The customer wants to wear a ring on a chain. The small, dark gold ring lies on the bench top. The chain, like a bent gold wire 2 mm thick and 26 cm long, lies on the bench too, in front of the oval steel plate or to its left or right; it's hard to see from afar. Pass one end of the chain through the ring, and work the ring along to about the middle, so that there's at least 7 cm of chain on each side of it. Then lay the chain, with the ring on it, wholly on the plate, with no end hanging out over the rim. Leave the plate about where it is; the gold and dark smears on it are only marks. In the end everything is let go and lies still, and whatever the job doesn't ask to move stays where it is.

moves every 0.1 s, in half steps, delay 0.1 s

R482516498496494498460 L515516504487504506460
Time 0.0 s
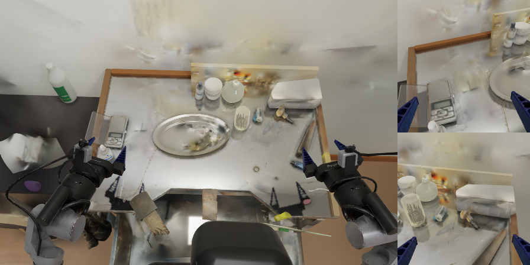C563 R592721351477526594597500524104e608732229 L432726354527529592596500471103e403728232

R461534497494490497460 L527532511471506513460
R453544495492488497460 L536532514468508516460
R453542495492488497470 L536532514468508516460
R453542495492488497482 L534534514468508516467
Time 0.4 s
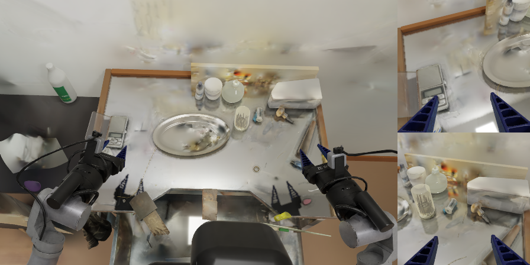C563 R583728350471531590595499531047e608733229 L438733355528552581594502467043e399723245

R453542497492486497494 L534534516470508516483
R453544497491486495500 L536534514468508516495
R455542497491488495500 L536534514468508516500
R453542495492488497500 L534532516468508516500
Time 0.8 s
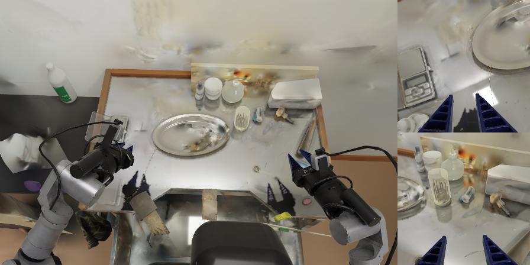C563 R574737350464537586592498540041e607734231 L445741358524572565592504461026e398715264

R453542495492488497500 L534536514467508514500
R453544495492488497500 L534534514468508516500
R453542497492486497500 L534536512466508516500
R457544497491486495500 L532536512467508514500
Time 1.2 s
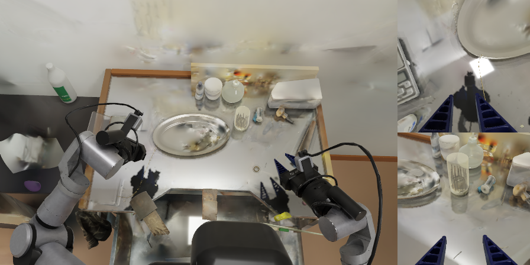C563 R564745349457543580588499548041e606735233 L452749360518588544589504454026e406709282

R459546497491488495500 L527538511467508514500
R467546496492488497500 L521538508469506514500e552462562
R473540497494490499500 L515534506473504513500e544460551
R484532500496494498500 L505528507479504513500
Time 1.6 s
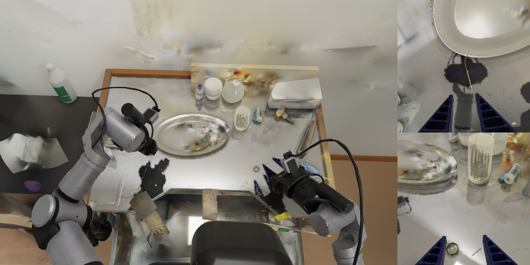C563 R558754348452548574584500555041e606735236 L456756361511597523586502449026e416704294

R490518499 L506516503489502505500
R492516501498496498500 L504512502490502503500
R492518501 L502514500489502505500e518478518
R494518499498496498500 L504514502491502505500e518474518
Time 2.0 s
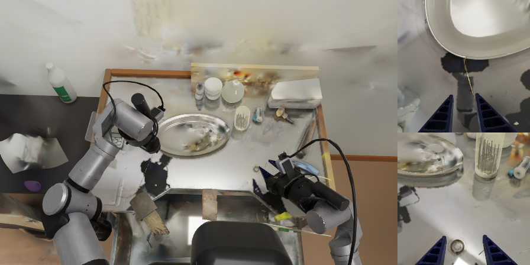C563 R556758348451549571582500557041e605736237 L458760361508599514585500447026e422701299

R494516499 L498510504493500505500
R494514501498496498500 L502512502492502503500
R494514501 L504512502492502503500
R494514501498496500500 L502512500493500505500
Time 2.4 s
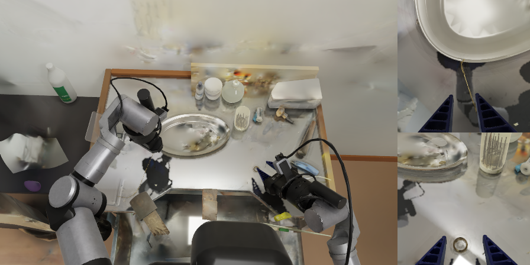C563 R554761348449551570581499559041e605736238 L458762362505599509584500446026e426698302

R496510500 L500508500495500505500e515480510
R498504500 Le505482507
L495498505
hold
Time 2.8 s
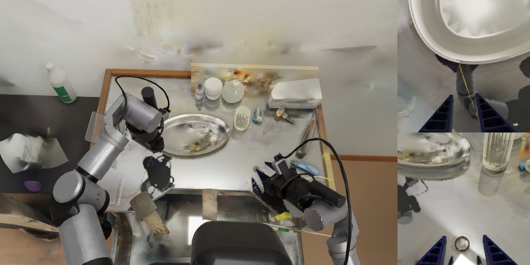C563 R554762348448551569580500560041e605736238 L458763362503600506584500446026e428696303

hold
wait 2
R496516502500500498494 L505512509500504500490
R493528507500500498494 L510522515500506500490
R491528505 L509522511498504500494
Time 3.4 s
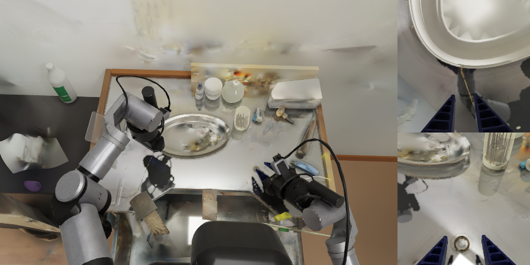C563 R553765348449552569580499560036e604736238 L459766364504600506583500444017e430696304

R495522505 L505516507
R494520503 L503514508500502500500
R496518502 L501514506
R496516502 L502512504
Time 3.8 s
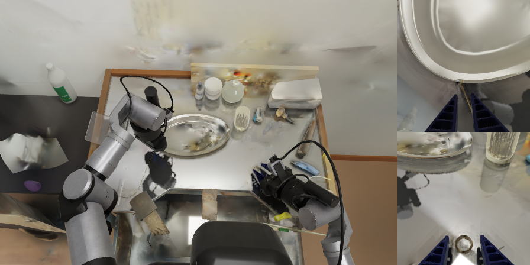C563 R552769349449551569580499560035e602738238 L460769365504600506582500442016e433697305

R498516502 L502512504500502500500
R498512500 L502510504e502492502
R498510500 L500510502e498492502
R500512500 L494508501
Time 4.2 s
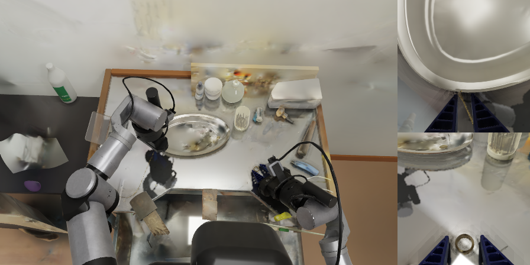C563 R552771350449551569580499560035e602738238 L461771366504600506581500441016e434697305

R500510500 L498506498
R500504498 L498504498
hold
hold
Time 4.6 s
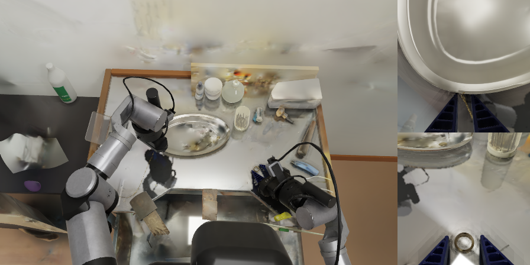C563 R552772349449551569580499560035e601738238 L461772366504600506581500442016e434697305

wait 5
R500502500498500502495 L500500500500502500495
R500502500498500502495 L500500500500502500495
R502500502500500500494 L500500500500500500495
R502500500500500498494 L500500500500500500495
R502500500500500498494 L500500500500500500495
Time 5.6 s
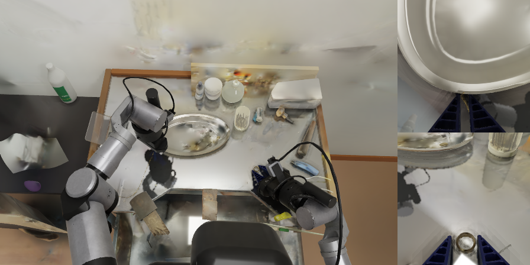C563 R552772349449551569580500560027e601738238 L461772366504600506581500441008e434697305

R500500500500500500494 L500500500500500500495
R500500500500500500494
R500500500500500500494
R500500500500500500494
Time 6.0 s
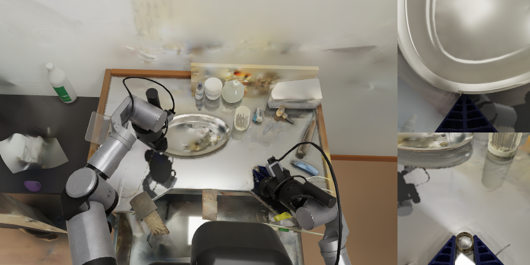C563 R551772349449552569580500560020e601738238 L461772366504600506581500441001e434697305

R500500500500500500494
R500500500500500500495
R500500500500500500507
hold
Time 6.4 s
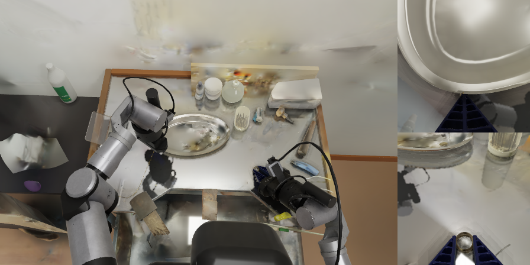C563 R551772349449552569580500560020e601738238 L461772366504600506581500441001e434697305

hold
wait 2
R498488502 L500488498502500498500
R495474505500496500500 L498476498504502496500
R484454514502492502500 L497458494505504493500
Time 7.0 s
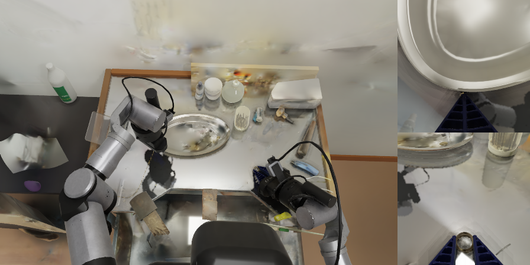C563 R551770349448552568579500561020e602738240 L460770366505600507581500441001e431696304

R474444521504492502500 L499446492507506493500
R463452529504492502500 L497434490509506491500
R457466531502492502500 L497430488509506489500
R465480524500494502500 L495444493507504493500
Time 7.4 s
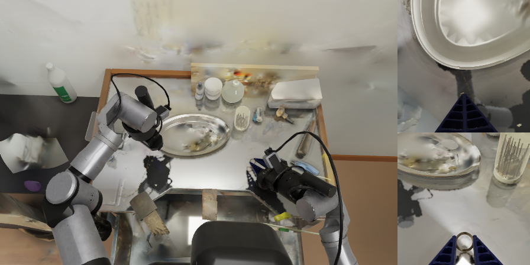C563 R545761355444550565576500565020e602737248 L459757364512599512579498439001e422692301

R466488522500494500500 L497444490509506493500
R465494524500494500500 L498436486509506491500
R459492527 L493426489511506491500
R472494519500496502500 L499450492507504493500
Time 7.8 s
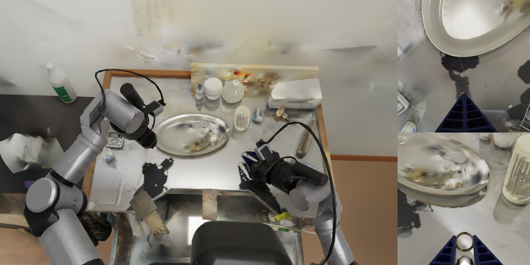C563 R538760360442550564574500568020e599737255 L458745362518597518577497436001e414688297

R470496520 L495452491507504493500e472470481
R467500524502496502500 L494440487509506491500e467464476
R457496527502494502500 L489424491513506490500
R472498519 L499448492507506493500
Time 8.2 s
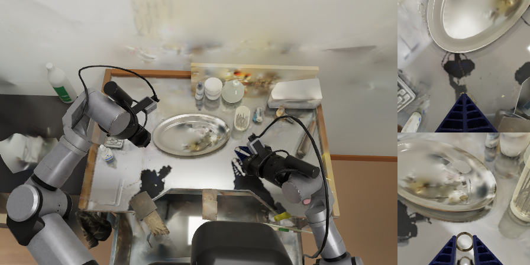C563 R532760364439550562571500570020e596737261 L456733359525594522574496433001e408683293

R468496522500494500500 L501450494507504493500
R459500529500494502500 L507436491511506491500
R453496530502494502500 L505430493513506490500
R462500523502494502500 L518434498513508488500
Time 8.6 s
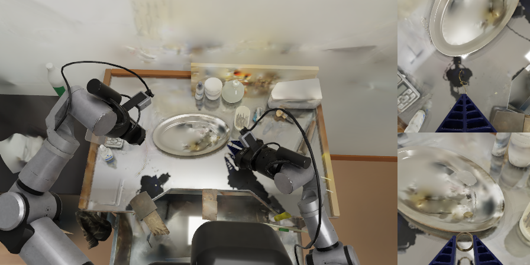C563 R525759369437549560569500572020e592736268 L457722358532591527572496431000e405679290

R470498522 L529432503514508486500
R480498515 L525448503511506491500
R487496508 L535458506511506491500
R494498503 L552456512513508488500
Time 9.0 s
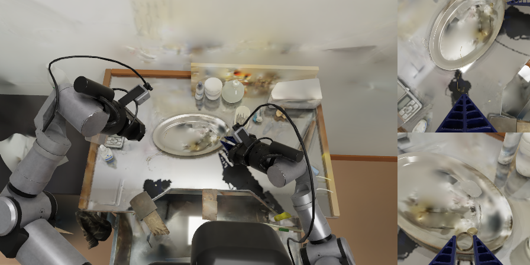C563 R521759372436549559568500574020e589735271 L462711359540586533569495428000e404677289

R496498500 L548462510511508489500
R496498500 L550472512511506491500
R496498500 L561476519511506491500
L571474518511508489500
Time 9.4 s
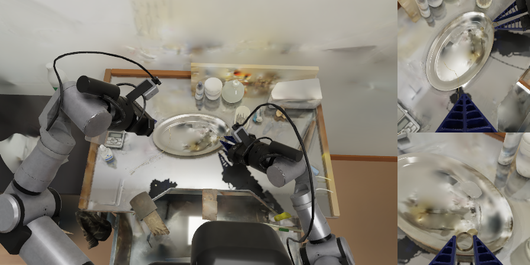C563 R521759372436548559568500574020e589735271 L473705362548580537565496424000e407677292

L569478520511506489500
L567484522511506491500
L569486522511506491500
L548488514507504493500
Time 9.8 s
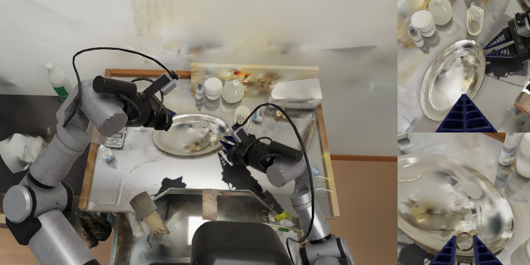C563 R521759372435548559568500574020e589735271 L487702366555573541562497421000e412679296

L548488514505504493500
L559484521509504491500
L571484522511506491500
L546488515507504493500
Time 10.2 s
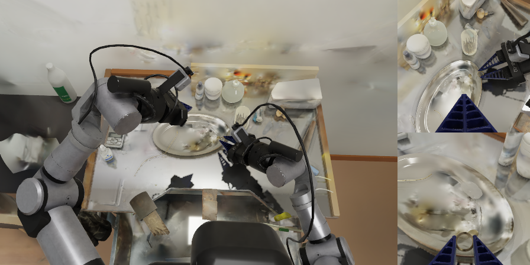C563 R521759372435548559568500574020e589735272 L499699370561567543559498419000e417681300

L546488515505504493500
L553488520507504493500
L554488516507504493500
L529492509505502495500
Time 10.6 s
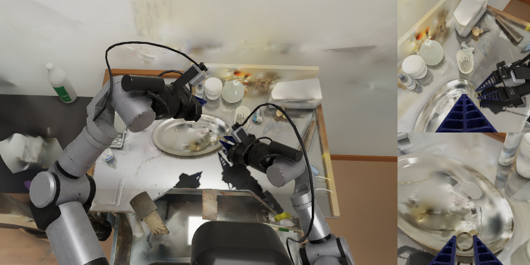C563 R521759372435548559568500574020e589735272 L508697373565562544557498418000e423682303

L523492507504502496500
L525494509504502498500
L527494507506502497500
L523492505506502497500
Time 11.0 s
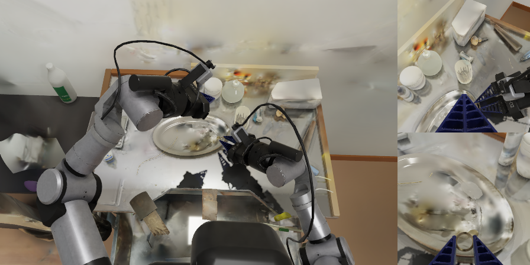C563 R521759372435548559568500574020e589735272 L513696375567559545556499417000e426682304

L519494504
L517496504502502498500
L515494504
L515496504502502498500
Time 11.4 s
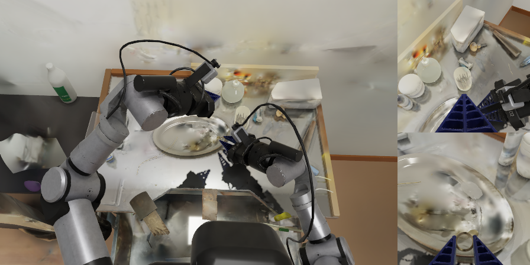C563 R521759372435548559568500574020e589735272 L516696376568557545555499417000e428683305

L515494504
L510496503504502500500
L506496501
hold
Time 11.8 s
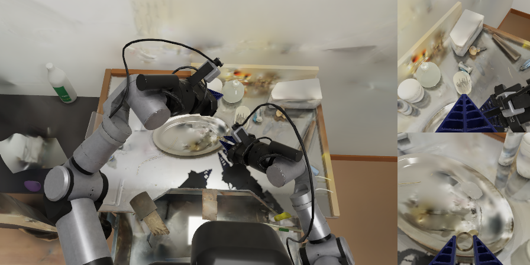C563 R521759372435548559568500574020e589735272 L518695377569556545555500416000e429683305

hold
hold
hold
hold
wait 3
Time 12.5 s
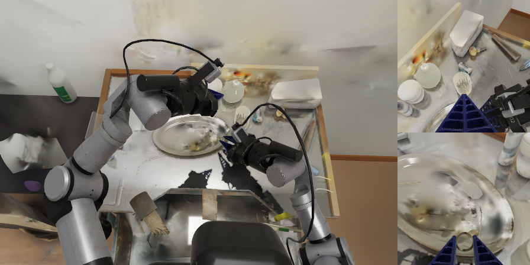C563 R521759372435548559568500574020e589735272 L518695377569556545554500416000e429683305

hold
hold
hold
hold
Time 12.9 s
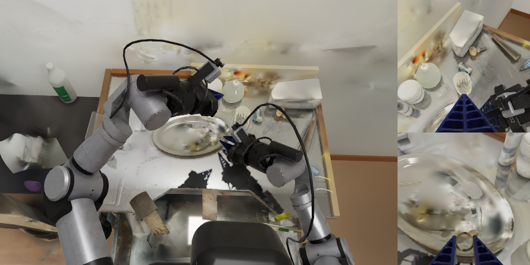C563 R521759372435548559568500574020e589735272 L518695377569556545554500416000e429683305

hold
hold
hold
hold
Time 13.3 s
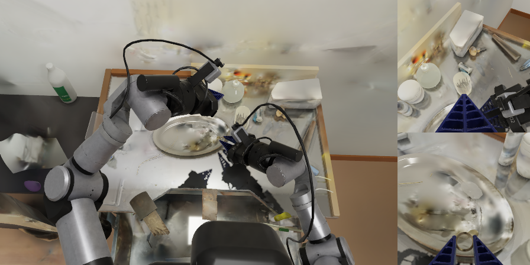C563 R521759372435548559568500574020e589735272 L518695377569556545554500416000e429683305

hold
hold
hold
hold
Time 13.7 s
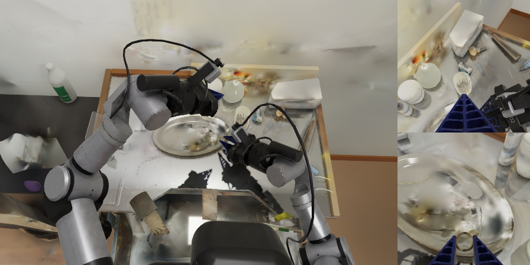C563 R521759372435548559568500574020e589735272 L518695377569556545554500416000e429683305

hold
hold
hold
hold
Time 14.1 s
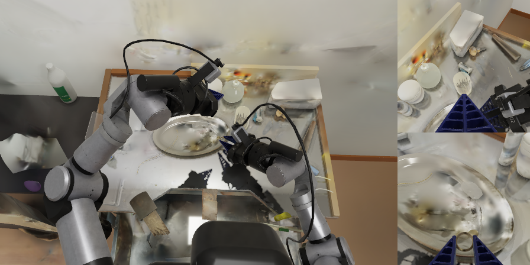C563 R521759372435548559568500574020e589735272 L518695377569556545554500416000e429683305

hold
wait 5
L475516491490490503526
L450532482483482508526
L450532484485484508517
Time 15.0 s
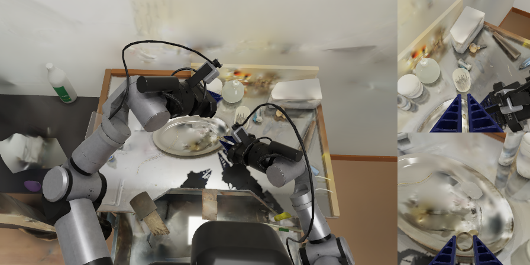C563 R521759372435548559568500574020e589735272 L513698375565561546560497420023e426683304

L454532483485484508500
L445538480481480510500
L452532484483482510500
L452532484483482508500
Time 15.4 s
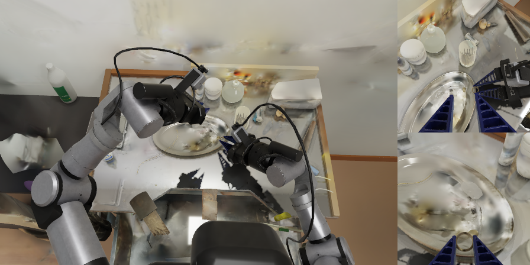C563 R521759372435548559568500574020e589735272 L504705371555570546570491429025e422682302

L445536480481480508500
L451530482485484508500
L453530481485484508500
L445536478481480510500
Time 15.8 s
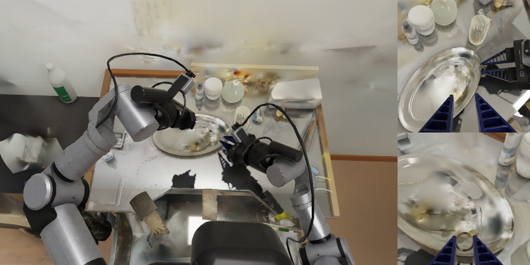C563 R521759372435548559568500574020e589735272 L494711368546578544579488440025e418681300

L451534482483482510500
L453532481485482508500
L445536478481480508500
L451532482483484508500e493508495
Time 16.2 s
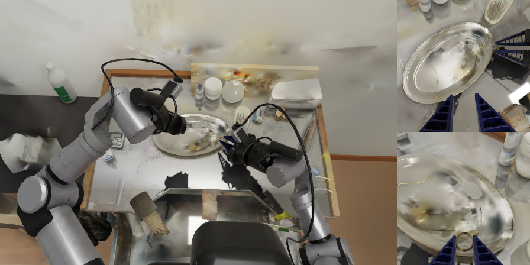C563 R521759372435548559568500574020e589735272 L483718363534586539587486453025e416680299

L452530484483482508500e494506497
L445534480481478508500
L450530484485482508500
L452532484483482508500
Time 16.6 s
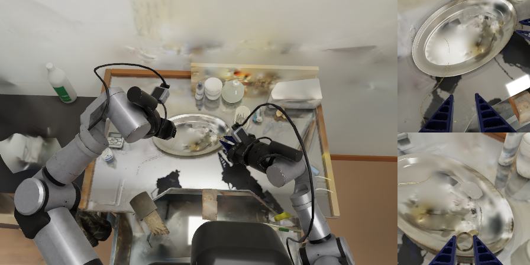C563 R521759372435548559568500574020e589735272 L474725360525591532593487465025e414681298

L443536479479478509500
L450532482483482508500
L454536483485482508500e491488493
L451544482481478508500e493488495
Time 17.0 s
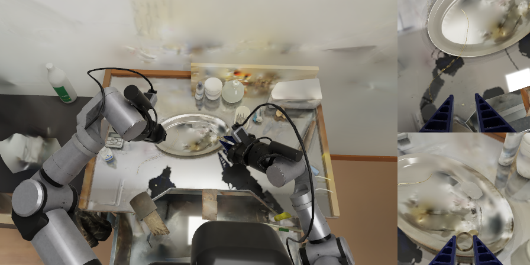C563 R521759372435548559568500574020e589735272 L464732356516596523597489479025e413681297

L456536487485480508500
L460538487483482508500
L456548483481480510500
L462546484483482508500
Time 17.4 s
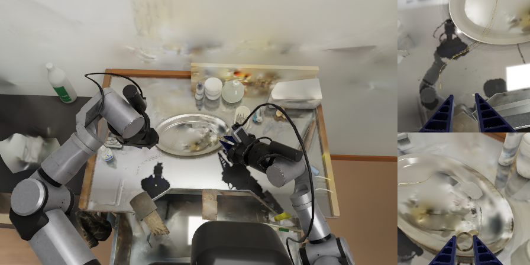C563 R521759372435548559568500574020e589735272 L455741353507599512600494494025e413681297

L464546486483482508500e504496504
L458552485481478508500e509496507
L460542489485480510500
L481518494492448503500
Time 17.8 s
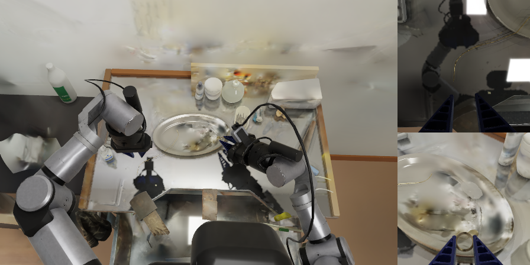C563 R521759372435548559568500574020e589735272 L448750350500600501600500508025e413682297

L496504498498416500500
L498500500500406500500
L500500500500406498500
L500498500500408498500
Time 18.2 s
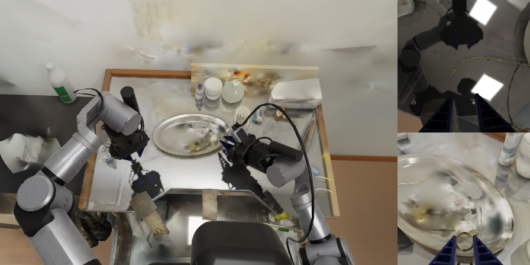C563 R521759372435548559568500574020e589735272 L448751350500600500573500568025e413682297

L498498500500406500500e491488493
L500498500500406500500e491488493
L498498500500408500500
L500498500500408500500
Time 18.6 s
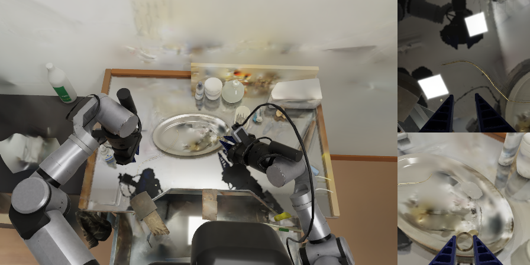C563 R521759372435548559568500574020e589735272 L448751350500600500511500599025e411681295

L500500498500408500500
L500498500500408500500
L498500500500408500500
L498500500500408500500
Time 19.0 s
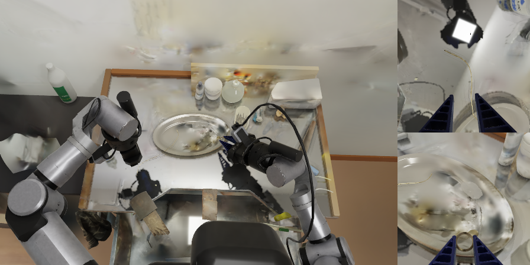C563 R521759372435548559568500574020e589735272 L448751350500600500443500582025e410681294

L498500498500406500500
L498518500500430500500
L498536500500456500500
L500542496500466500500
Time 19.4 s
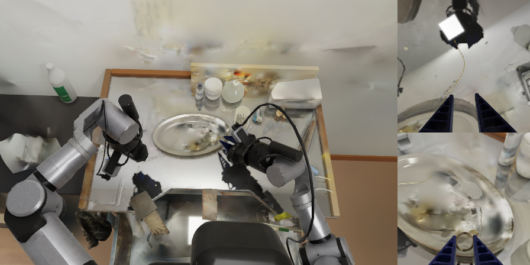C563 R521759372435548559568500574020e589735272 L447754350500600500409500542025e409681294

L500534498500472500500
L500528498498476500500
L500516498500486500500
L498514500500488500500
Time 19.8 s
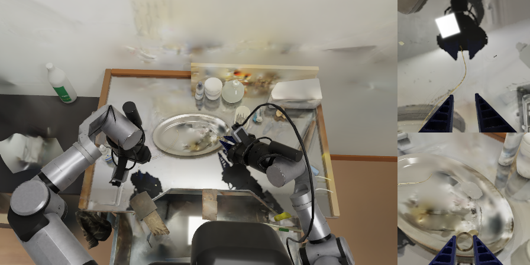C563 R521759372435548559568500574020e589735272 L447760350500600500404500527025e409684294

L498514500500488500500
L498516500500486500500
L498514500500486500500
L500516498498488500500
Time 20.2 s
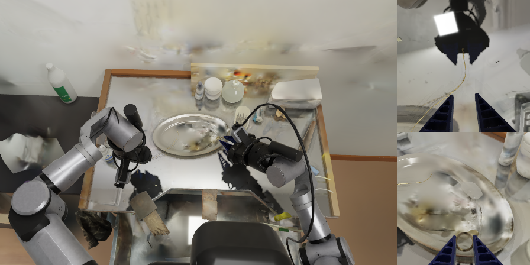C563 R521759372435548559568500574020e589735272 L447763350500600501402500518025e409685294

L500516498498488500500
L498508500500492500500
hold
hold
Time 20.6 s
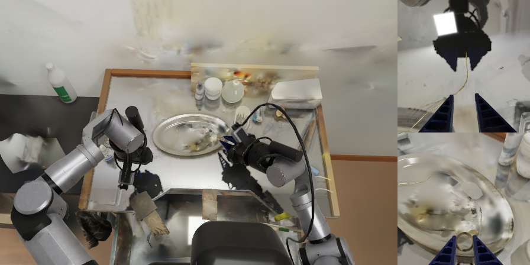C563 R521759372435548559568500574020e589735272 L447764350500600500401500513025e409686294

hold
L493512495500498500490
L493522489500500500490
L492522485500502500494
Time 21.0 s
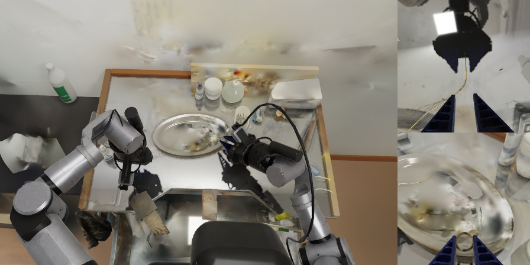C563 R521759372435548559568500574020e589735272 L447767349500600500401500513017e409687293

L497518490
L497516494
L497516494
L497514494498502500500
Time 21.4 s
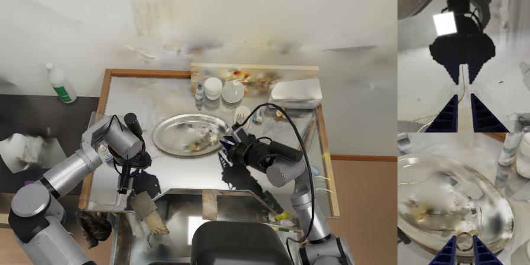C563 R521759372435548559568500574020e589735272 L446770347500600501401500514016e408688292

L497514494
L500512496
L500512498
L500508500
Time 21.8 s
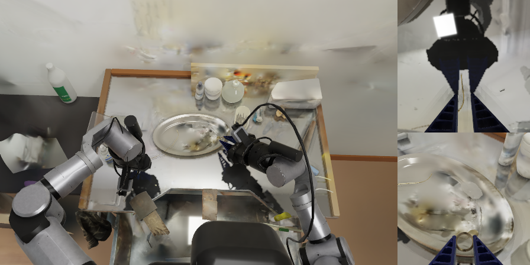C563 R521759372435548559568500574020e589735272 L446772347500600500401500515016e407689292

L500504500
L500504500
L500504500
L500504500
L500504498
L500504498
L500504498
L500504498
L500504498
L500504498
L500504498
L500504498
L500504498500500500495
L500504498500500500495
L500504498500500500495
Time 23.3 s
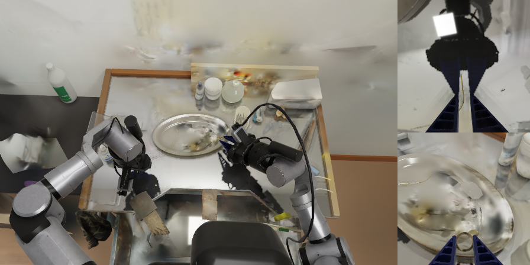C563 R521759372435548559568500574020e589735272 L445772347500600500401500514012e408689292

L502504498500500500495
L502504496500500500495
L502504496498500500495
L502504496498500500495
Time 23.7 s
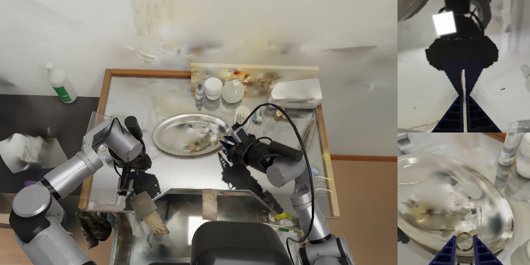C563 R521759372435548559568500574020e589735272 L446772347500600501401500514002e407689292

L500504496
L499504494
L499504494
L499504494
L499504494498500500507
L499504494
L499504494
L499504494
L499504494
L499504494
L499504494
L499504494
L499504494
L499504494
L499504494
L499504494
L499504494
L500492496498506500500
L500480496498512500500
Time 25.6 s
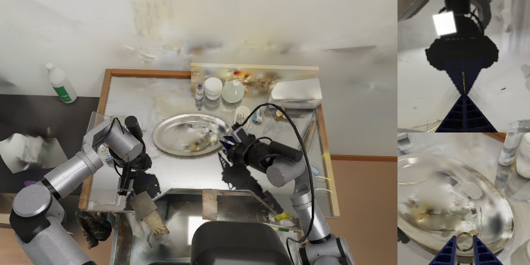C563 R521759372435548559568500574020e589735272 L446772347500600500401500516000e408688292

L503458506500524500500
L508440515502534500500
L511432523502536500500
L511434525502536500500
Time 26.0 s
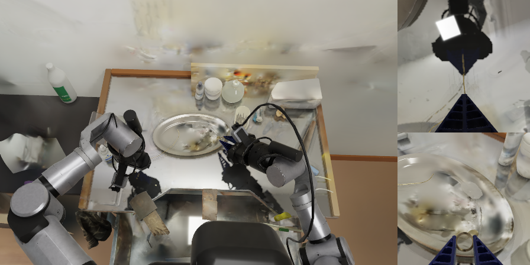C563 R521759372435548559568500574020e589735272 L447763348500600499408500538000e408686293

L508458517502548500500
L503484508502560500500
L500496502500574500500
L500496502500584500500
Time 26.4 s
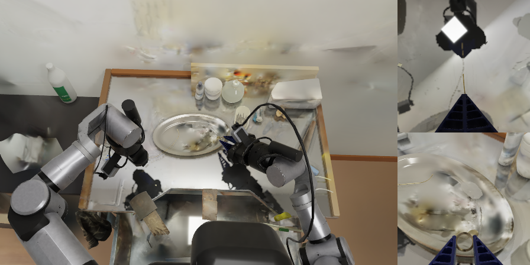C563 R521759372435548559568500574020e589735272 L448758350500600500434500575000e410684294

L500496502500586500500
L500494502500588500500e507510505
L500494502500590500500e509510507
L500496502500590498500
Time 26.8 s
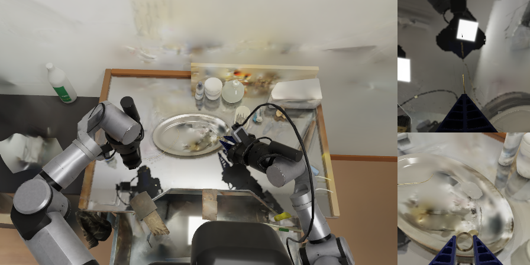C563 R521759372435548559568500574020e589735272 L448758350500600500497500600000e411685295

L500496502500590500500
L500494502500590500500
L500494502500588500500
L498496502500586500500
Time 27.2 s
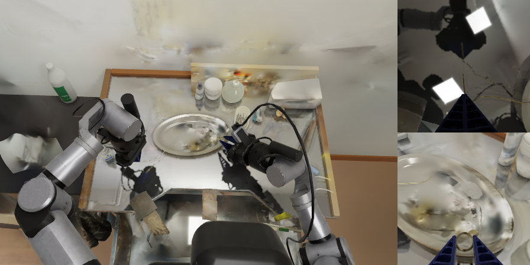C563 R521759372435548559568500574020e589735272 L448758350500600500561500579000e413685297

L500496502500574500500
L500494502500562500500
L500494502500532500500
L500496502500506500500
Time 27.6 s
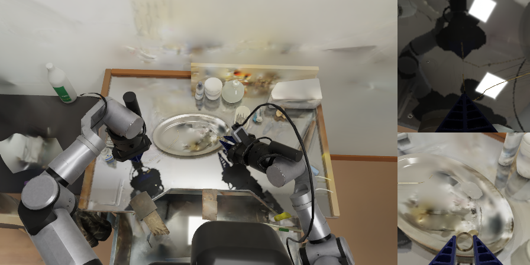C563 R521759372435548559568500574020e589735272 L448758350501600499589500546000e414685298

L498496502
L498496502
L500496500
L500494500
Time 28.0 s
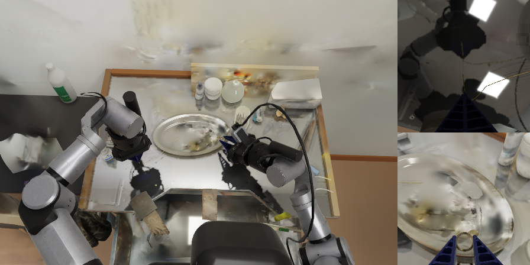C563 R521759372435548559568500574020e589735272 L448758350500600499589500546000e414685298

L500496502
hold
hold
hold
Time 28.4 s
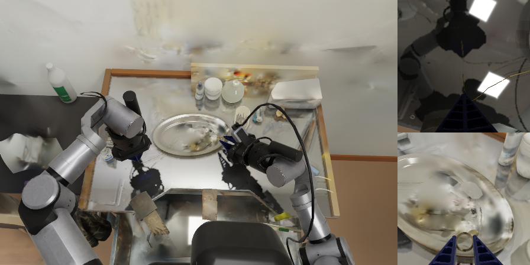C563 R521759372435548559568500574020e589735272 L448758350500600499589500546000e414685298

hold
hold
hold
hold
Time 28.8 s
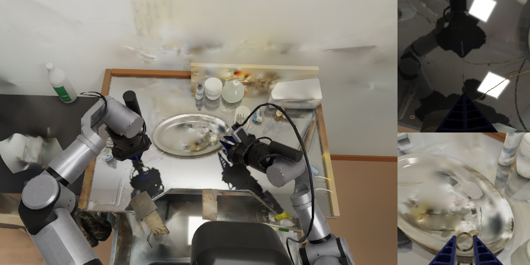C563 R521759372435548559568500574020e589735272 L448758350500600499589500546000e414685298

hold
hold
hold
hold
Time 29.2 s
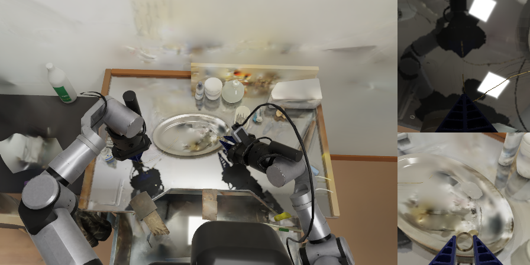C563 R521759372435548559568500574020e589735272 L448758350500600499589500546000e414685298

hold
hold
hold
hold
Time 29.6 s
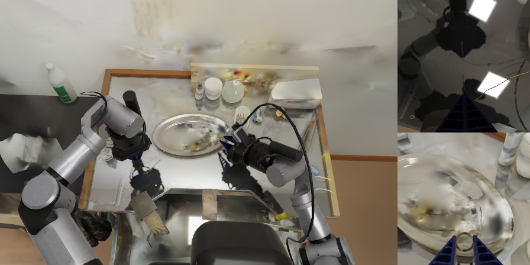C563 R521759372435548559568500574020e589735272 L448758350500600499589500546001e414685298

hold
hold
hold
hold
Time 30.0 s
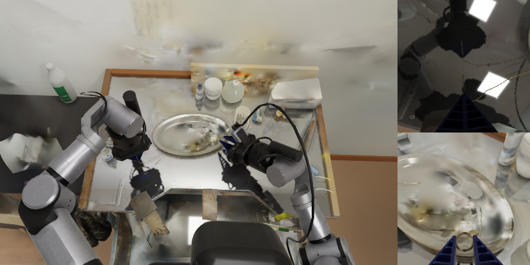C563 R521759372435548559568500574020e589735272 L448758350500600499589500546001e414685298

hold
hold
hold
hold
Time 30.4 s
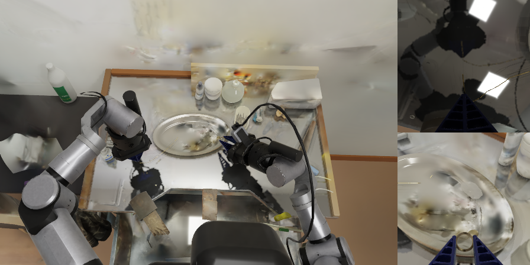C563 R521759372435548559568500574020e589735272 L448758350500600499589500546001e414685298

hold
hold
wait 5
L502492504504504500500
L507484507506506499500
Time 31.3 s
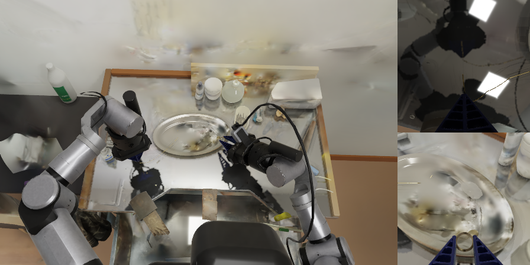C563 R521759372435548559568500574020e589735272 L448757350501600500589500546001e414684298

L512472515510512499500
L515466520512514499500
L517454526516518496500
L522448530518522496500
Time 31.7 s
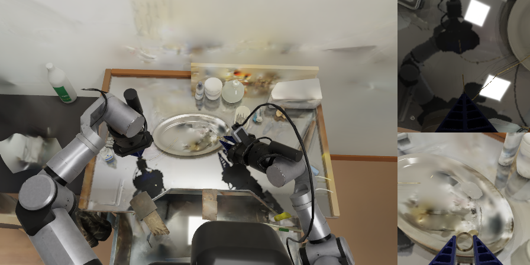C563 R521759372435548559568500574020e589735272 L451751354502600508593495536001e414682297

L526436535521526493500
L531428539523530493500
L531424541523530493500
L533426540525530493500
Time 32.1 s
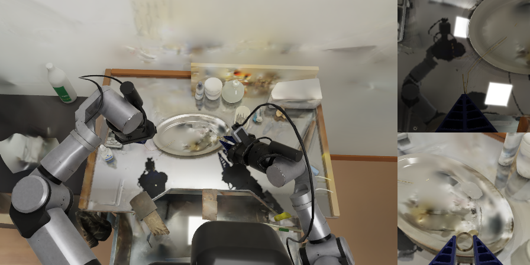C563 R521759372435548559568500574020e589735272 L457737361510597521598487514001e413677297

L531424541525528493500
L531424541523530493500
L533426540523530493500
L535430538523528493500
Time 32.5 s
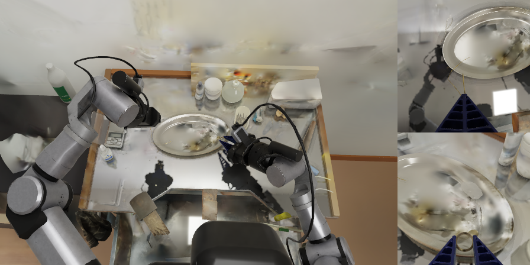C563 R521759372435548559568500574020e589735272 L464721370521592535598482489001e414673297

L542436531523528493500
L547442527523528493500
L557450521523530493500
L563456519525530493500
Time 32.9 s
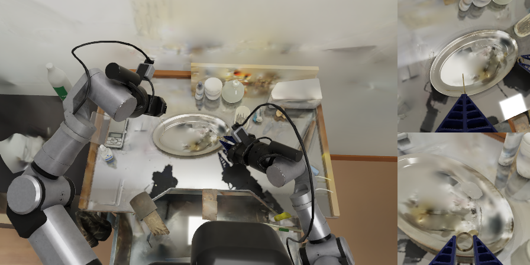C563 R521759372435548559568500574020e589735272 L473709376533584544592482465001e415672298

L568464510523528493500
L569474504521528493500
L547486503514518496500
L546490501512516497500
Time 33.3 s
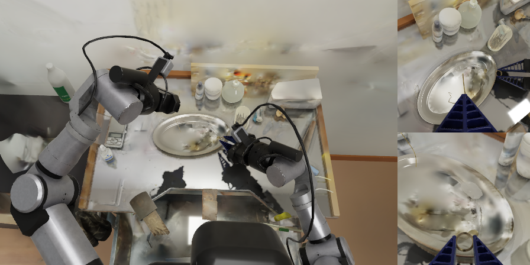C563 R521759372435548559568500574020e589735272 L486703377545575548583484447001e417673299

L562486499518522496500
L556490497516520496500
L554492498514520496500
L562488499518522496500
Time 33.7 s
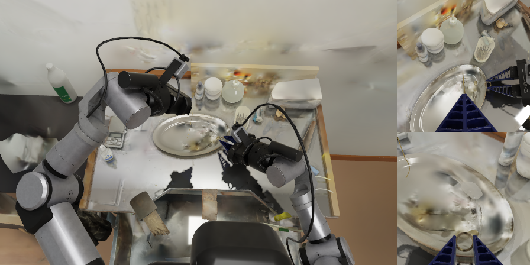C563 R521759372435548559568500574020e589735272 L497700377554568549574489433001e419675301

L554490498514518496500e518524512
L546494497512516497500e517524510
L544494499511516495500
L538494500510514497500
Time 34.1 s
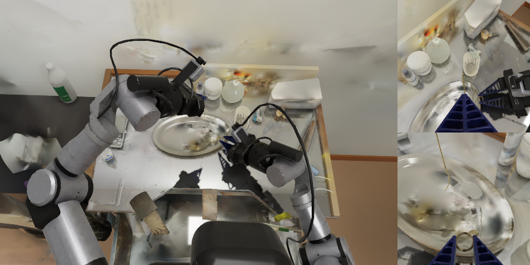C563 R521759372435548559568500574020e589735272 L508698376563562548564495423001e422678303

L520496500506506497500
L516496500504506498500
L518496500506506499500
L520498502506506497500
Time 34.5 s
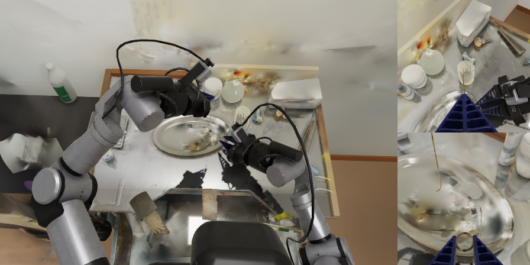C563 R521759372435548559568500574020e589735272 L513697376566559546559497420001e424679303

L518496500504506500500
L514500498502504500500
L512498501504504500500
L512498501504506500500
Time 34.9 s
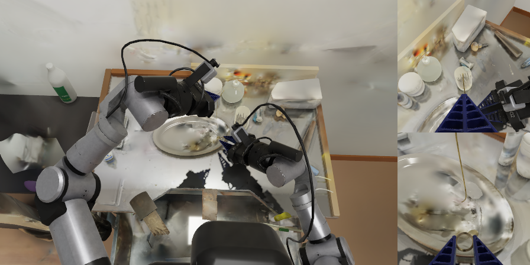C563 R521759372435548559568500574020e589735272 L516696376568557546556499417001e426680304

L514500500504504498500
L508498501
hold
hold
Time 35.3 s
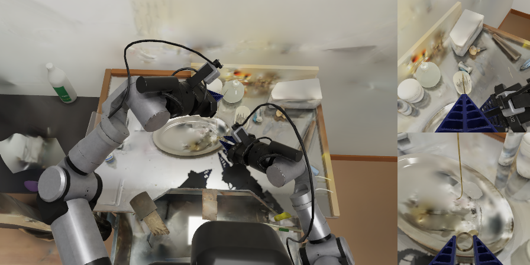C563 R521759372435548559568500574020e589735272 L518696376569556545555500416001e426680304

hold
hold
hold
hold
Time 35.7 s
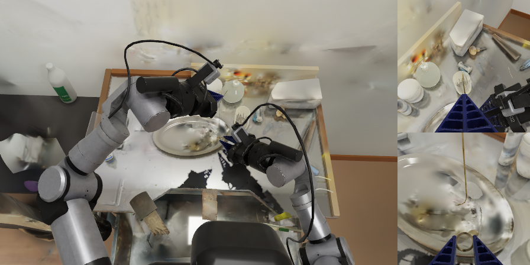C563 R521759372435548559568500574020e589735272 L518696376569556545555500416001e426680304

hold
hold
hold
hold
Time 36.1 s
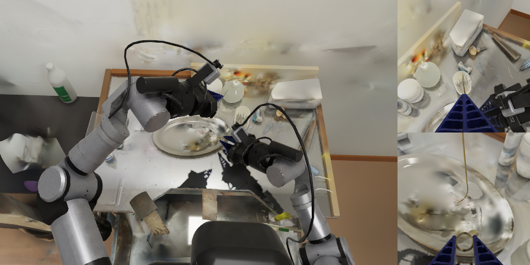C563 R521759372435548559568500574020e589735272 L518696376569556545555500416001e426680304

hold
hold
hold
hold
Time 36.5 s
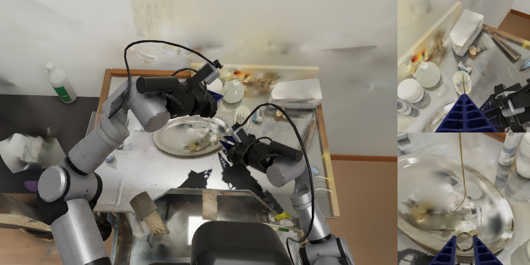C563 R521759372435548559568500574020e589735272 L518696376569556545555500416001e426680304

hold
hold
hold
hold
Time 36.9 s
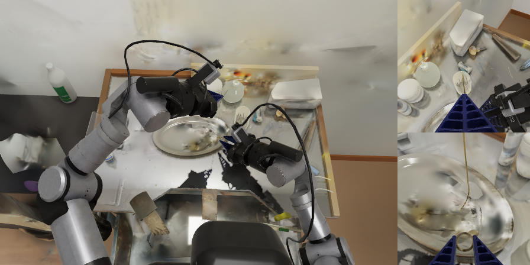C563 R521759372435548559568500574020e589735272 L518696376569556545555500416001e426680304

hold
hold
hold
hold
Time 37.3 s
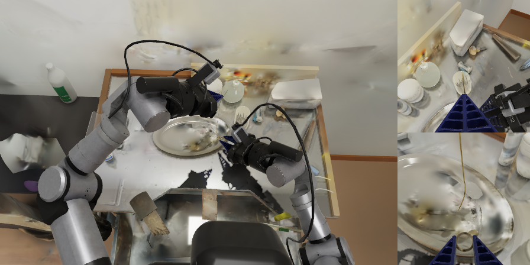C563 R521759372435548559568500574020e589735272 L518696376569556545555500416001e426681304

hold
hold
hold
hold
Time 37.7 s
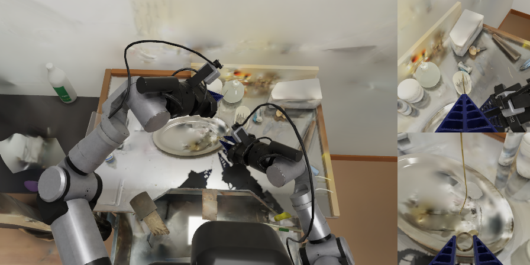C563 R521759372435548559568500574020e589735272 L518696376569556545555500416001e426681304

hold
hold
hold
hold
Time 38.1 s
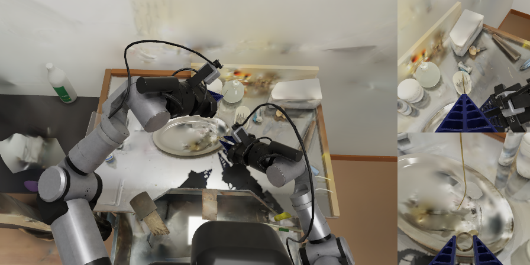C563 R521759372435548559568500574020e588735272 L518696376569556545555500416001e426681304

hold
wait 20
R483500510 L500504500
R466500522 L500508500
R459500525 L500514500
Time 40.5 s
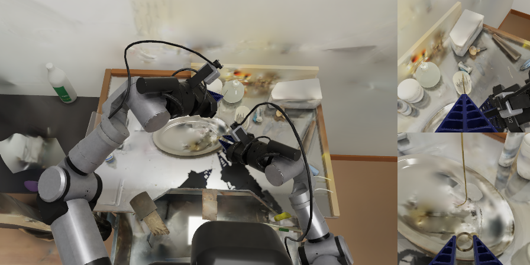C563 R517759374435548559568500574020e586735273 L518697376570556546555500416001e426681304

R464500522 L500520500
R483500510 L500528500
R498500500 L500532498
R508502497 L500534498
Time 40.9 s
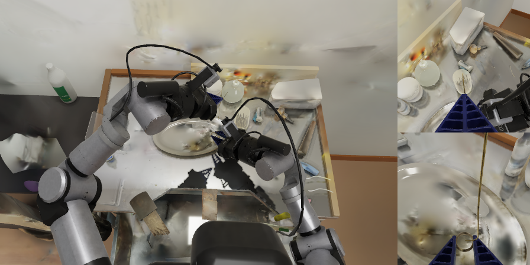C563 R513759377435548559567500574020e583734277 L518701376570555546555500416001e425683304

R512502497 L500532498
R514498498 L500532500
R514498500 L502534500
R510498501 L502536498
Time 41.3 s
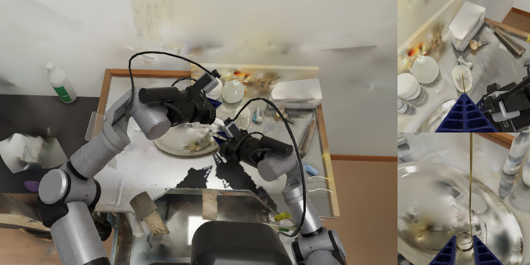C563 R515759377435548559568500574020e584734276 L518707377569555546555500417001e424687303

R510500501 L502538496
R504498502502498502500 L492532503
R500500504505498505500 L485528508
R495502511505500507500 L476530517
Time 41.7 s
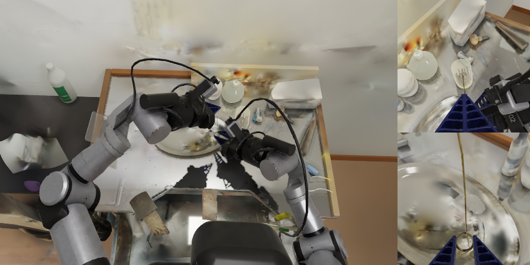C563 R515758377434546559567500575020e584734276 L516714377570556545555500416001e423690302

R492504515505502507500 L470534522
R488502518 L471536524498498502500
R486500520 L473536523
R484498520 L480536520498498502500
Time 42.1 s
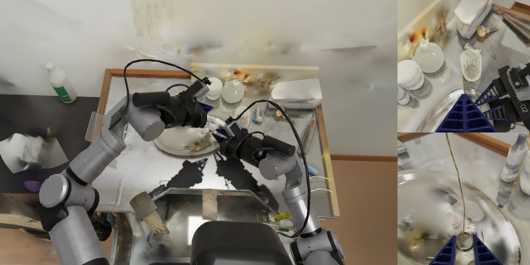C563 R513758380433542561567501574020e582735277 L511720382569556546555501416001e422693301

R484500518 L482538518496496500500
R484500514 L486534514496498502500
R483498512 L483536512496498502500
R483494510e500488516 L485532510498496502500e506520497
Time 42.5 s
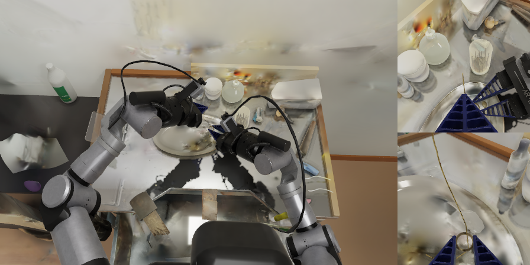C563 R510758383433542561567500574020e580733280 L507727385567558546556500417001e423695301

R485490510e502486516 L485530510496496502500e506518497
R487492510 L489526507496496502500
R487496512 L485526510498496502500
R475510511 L477536511496496504500
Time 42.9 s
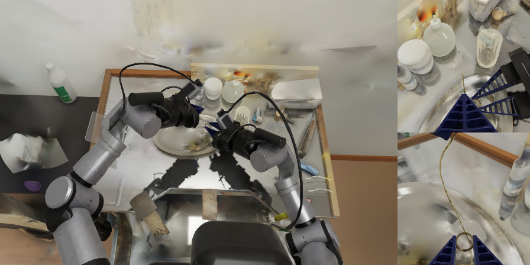C563 R507757385433542561567500574020e578731282 L504732387565560547559500419001e423698301

R465524512 L467544512496496504500
R465534508498498496500 L467542508496494504500
R472532505495500495500e486486518 L470540506494494503500
R482520504e498486514 L480526504
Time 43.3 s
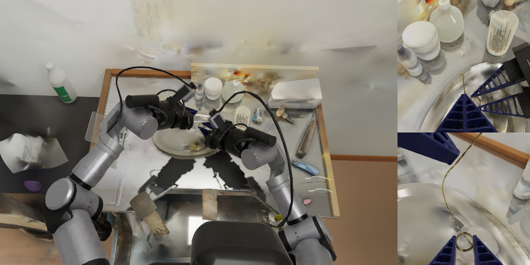C563 R500762387433544560567501574020e574730285 L498740389561563548562500421001e423700300

R488520503497500494500 L486524502498498502500
R492520503 L490522501498496504500
R490518501498500496500 L492522501
R492516501 L496516500498498502500
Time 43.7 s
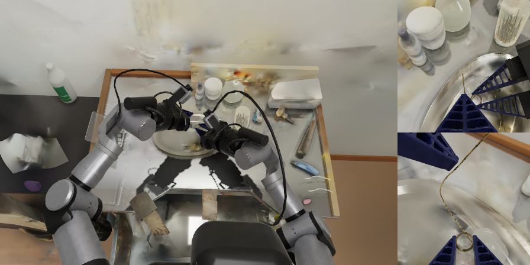C563 R498766388435547560567500574020e572728287 L495744389559564549563500423001e422701299

R496508500 L498510500
R498510500498500498500e507488511 L498510500
R498514502e508484513 L498514500498498502500
R500516502497498494500 L498518500496496502500
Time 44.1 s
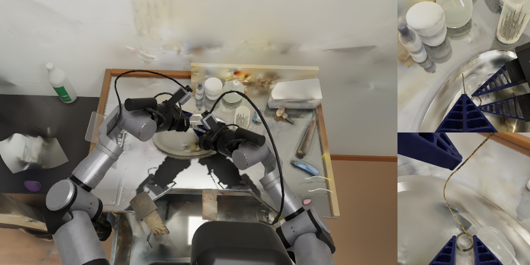C563 R497767388435548559567500574020e572727288 L495747389558566549564500424001e422701299

R500516500 L500516498496496502500
R500506502 L500508500
hold
hold
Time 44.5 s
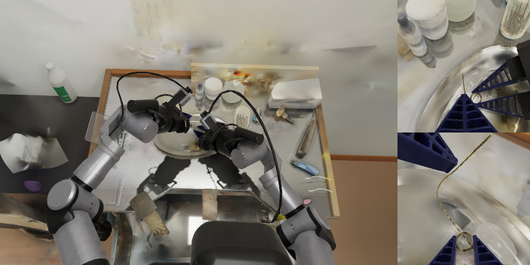C563 R497769388436550558567500574020e572726289 L494749389556567549566500425001e423701299

hold
hold
hold
hold
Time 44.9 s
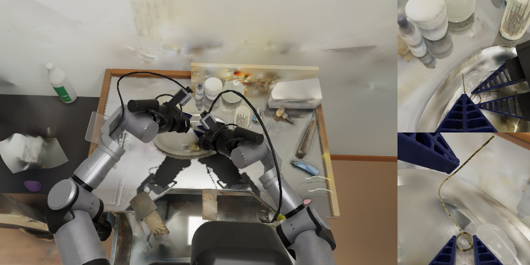C563 R497769388435550558567500574020e572726289 L495749389556567549566500425001e423701300

hold
hold
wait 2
R500500500500500500514
R500500500500500500513
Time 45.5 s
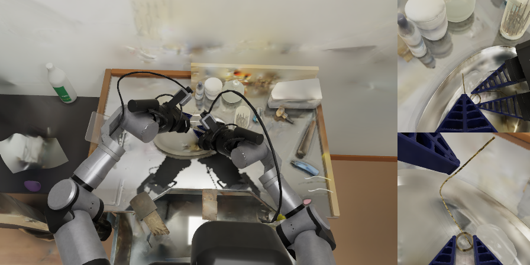C563 R497769388435550558567500574024e572726289 L495749389556567549566500425001e423701300

R500500500500500500508
hold
hold
hold
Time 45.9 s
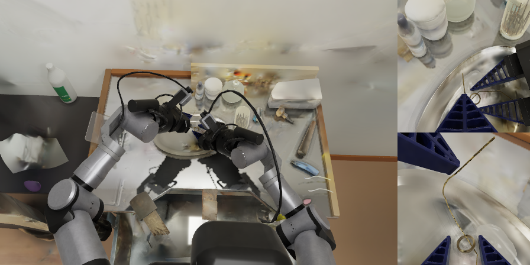C563 R497769388435550558567500574032e573726289 L495749389556567549566500425001e423701299

R516480484 L483506492495490505500
R533460470 L464510486491480507500
R533462474 L468506488493484507500
R529458474 L468518484491484507500
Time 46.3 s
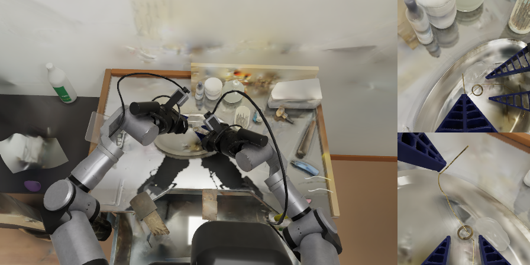C563 R501764384435550558567500574032e578727287 L490750388549571551573499432001e420700299

R533450470 L459528481489478507500
R532456478 L464524484491480507500
R527454477 L470530485491480507500
R533450472 L470536485489478507500
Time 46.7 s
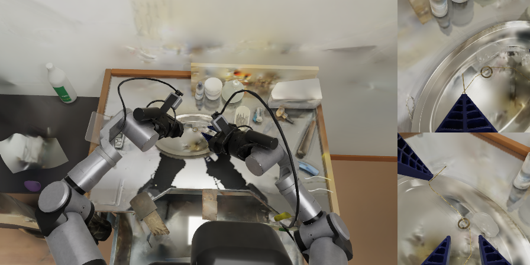C563 R506755378435550558567500575032e586727284 L482755385537577552583498445001e418700298

R530454478 L474534487489482507500
R524462481 L485530490491484505500
R522466481 L491528493493484505500
R522468483 L491526495495486505500
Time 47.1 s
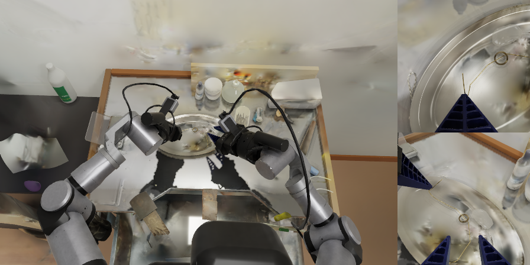C563 R511746374435550558567500575032e591725282 L478762383526582550590498456001e420700298

R518476486 L494520497495490505500
R515480488 L494516499496492502500
R509488493 L496508500
R506496497 L496512500498494502500
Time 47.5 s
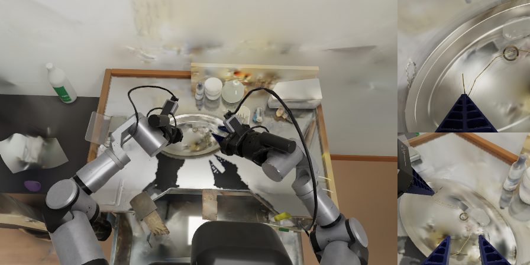C563 R514742372435549558566500575032e594724282 L477765382522584550592499461001e422701299

R504502500 L498516498496492502500
R504502500 L500516498494492503500
R504502500 L496512500496492502500
R504500500 L498514500496492502500
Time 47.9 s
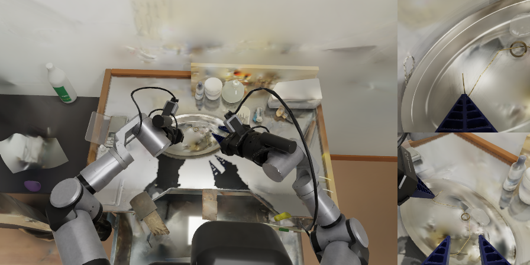C563 R514742372435550558567500575032e595724282 L477768382518586548594499466000e424702300

L498512498496494502500
L500504500
hold
hold
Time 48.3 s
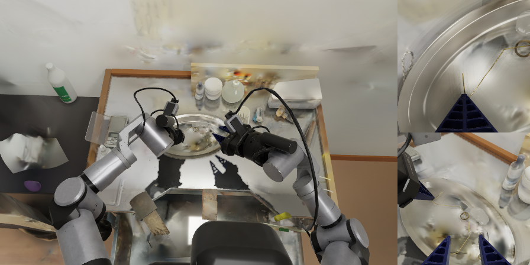C563 R514742372435550558567500574032e595724282 L477769382516587547595500468000e425702300

hold
hold
hold
hold
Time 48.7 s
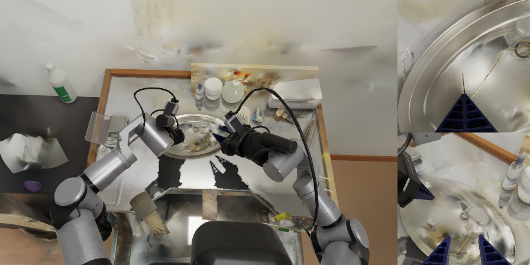C563 R514742372435550558567500574032e595724282 L477769382516587547595500469000e425702300

hold
hold
hold
hold
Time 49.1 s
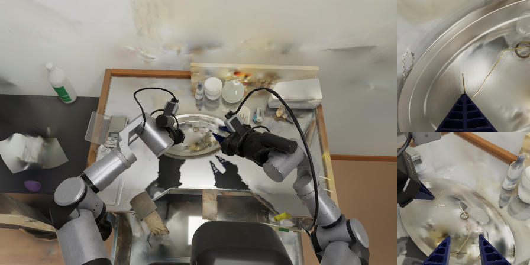C563 R514742372435550558567500574032e595724282 L477769382516587547595500469000e425702300

hold
hold
hold
hold
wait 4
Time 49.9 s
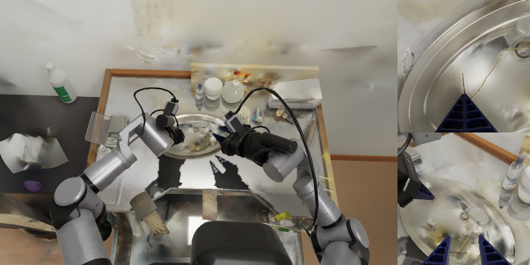C563 R514742372435550558567500574032e595724282 L477769382516587547595500469000e425702300

hold
hold
hold
hold
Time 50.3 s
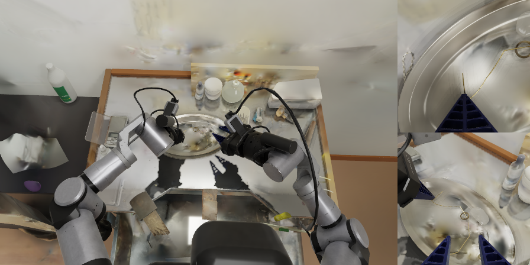C563 R514742372435550558567500574032e595724282 L477769382516587547595500469000e425702300

hold
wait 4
L500500500500500500514
L500500500500500500514
L500500500500500500509
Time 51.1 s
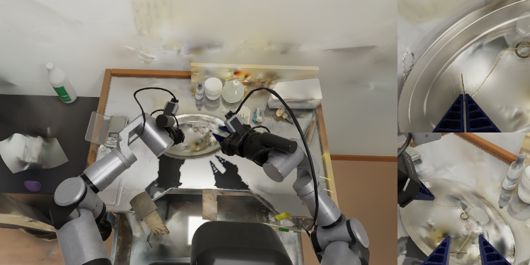C563 R514742372435550558567500574032e595724282 L477769382516587547595500469012e425702300

hold
hold
hold
hold
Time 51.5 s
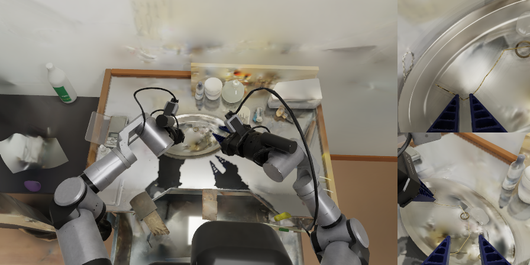C563 R514742372435550558567500574032e595724282 L477769382516587547595500469013e425702300

L495470489
L491438479
L495416478
L499416476
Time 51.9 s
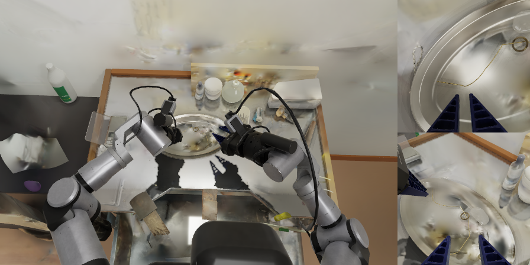C563 R514742372435550558567500574032e595724282 L475760378515587547595500469013e421698300

L497418476
L497418478
L495418478
L495418478
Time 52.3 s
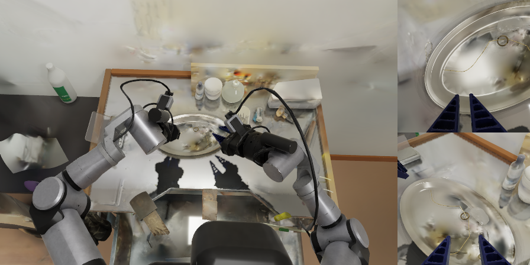C563 R514742372435550558567500574032e595724282 L473744373515587546595500469013e417692299

L499450488e496488498
L504482498e500504500
L504502498
hold
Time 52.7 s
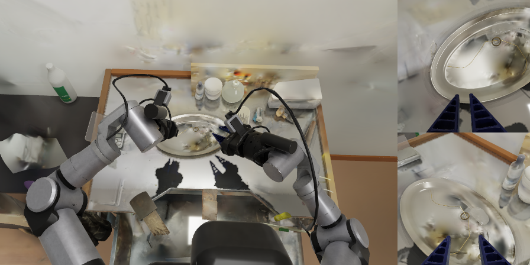C563 R514742372435550558567500574032e595724282 L473737372516587547595500469013e416689299

hold
hold
hold
hold
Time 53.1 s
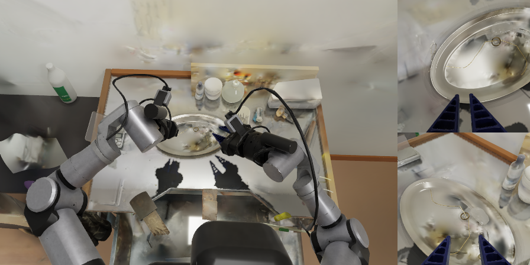C563 R514742372435550558567500574032e595724282 L473737372516587547595500469013e416689299

hold
hold
hold
hold
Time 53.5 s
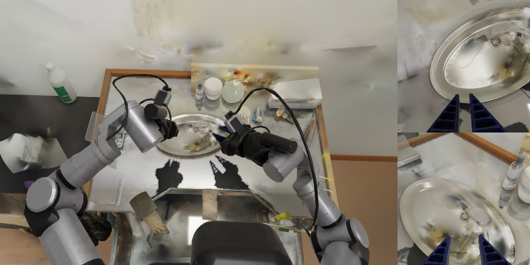C563 R514742372435550558567500574032e595724282 L473737372516587547595500469013e416689299

hold
hold
hold
hold
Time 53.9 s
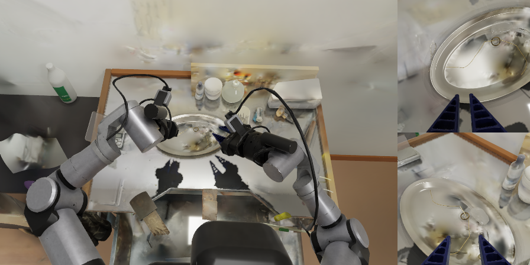C563 R514742372435550558567500574032e595724282 L473737372516587547595500469013e416689299

hold
hold
hold
hold
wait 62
done
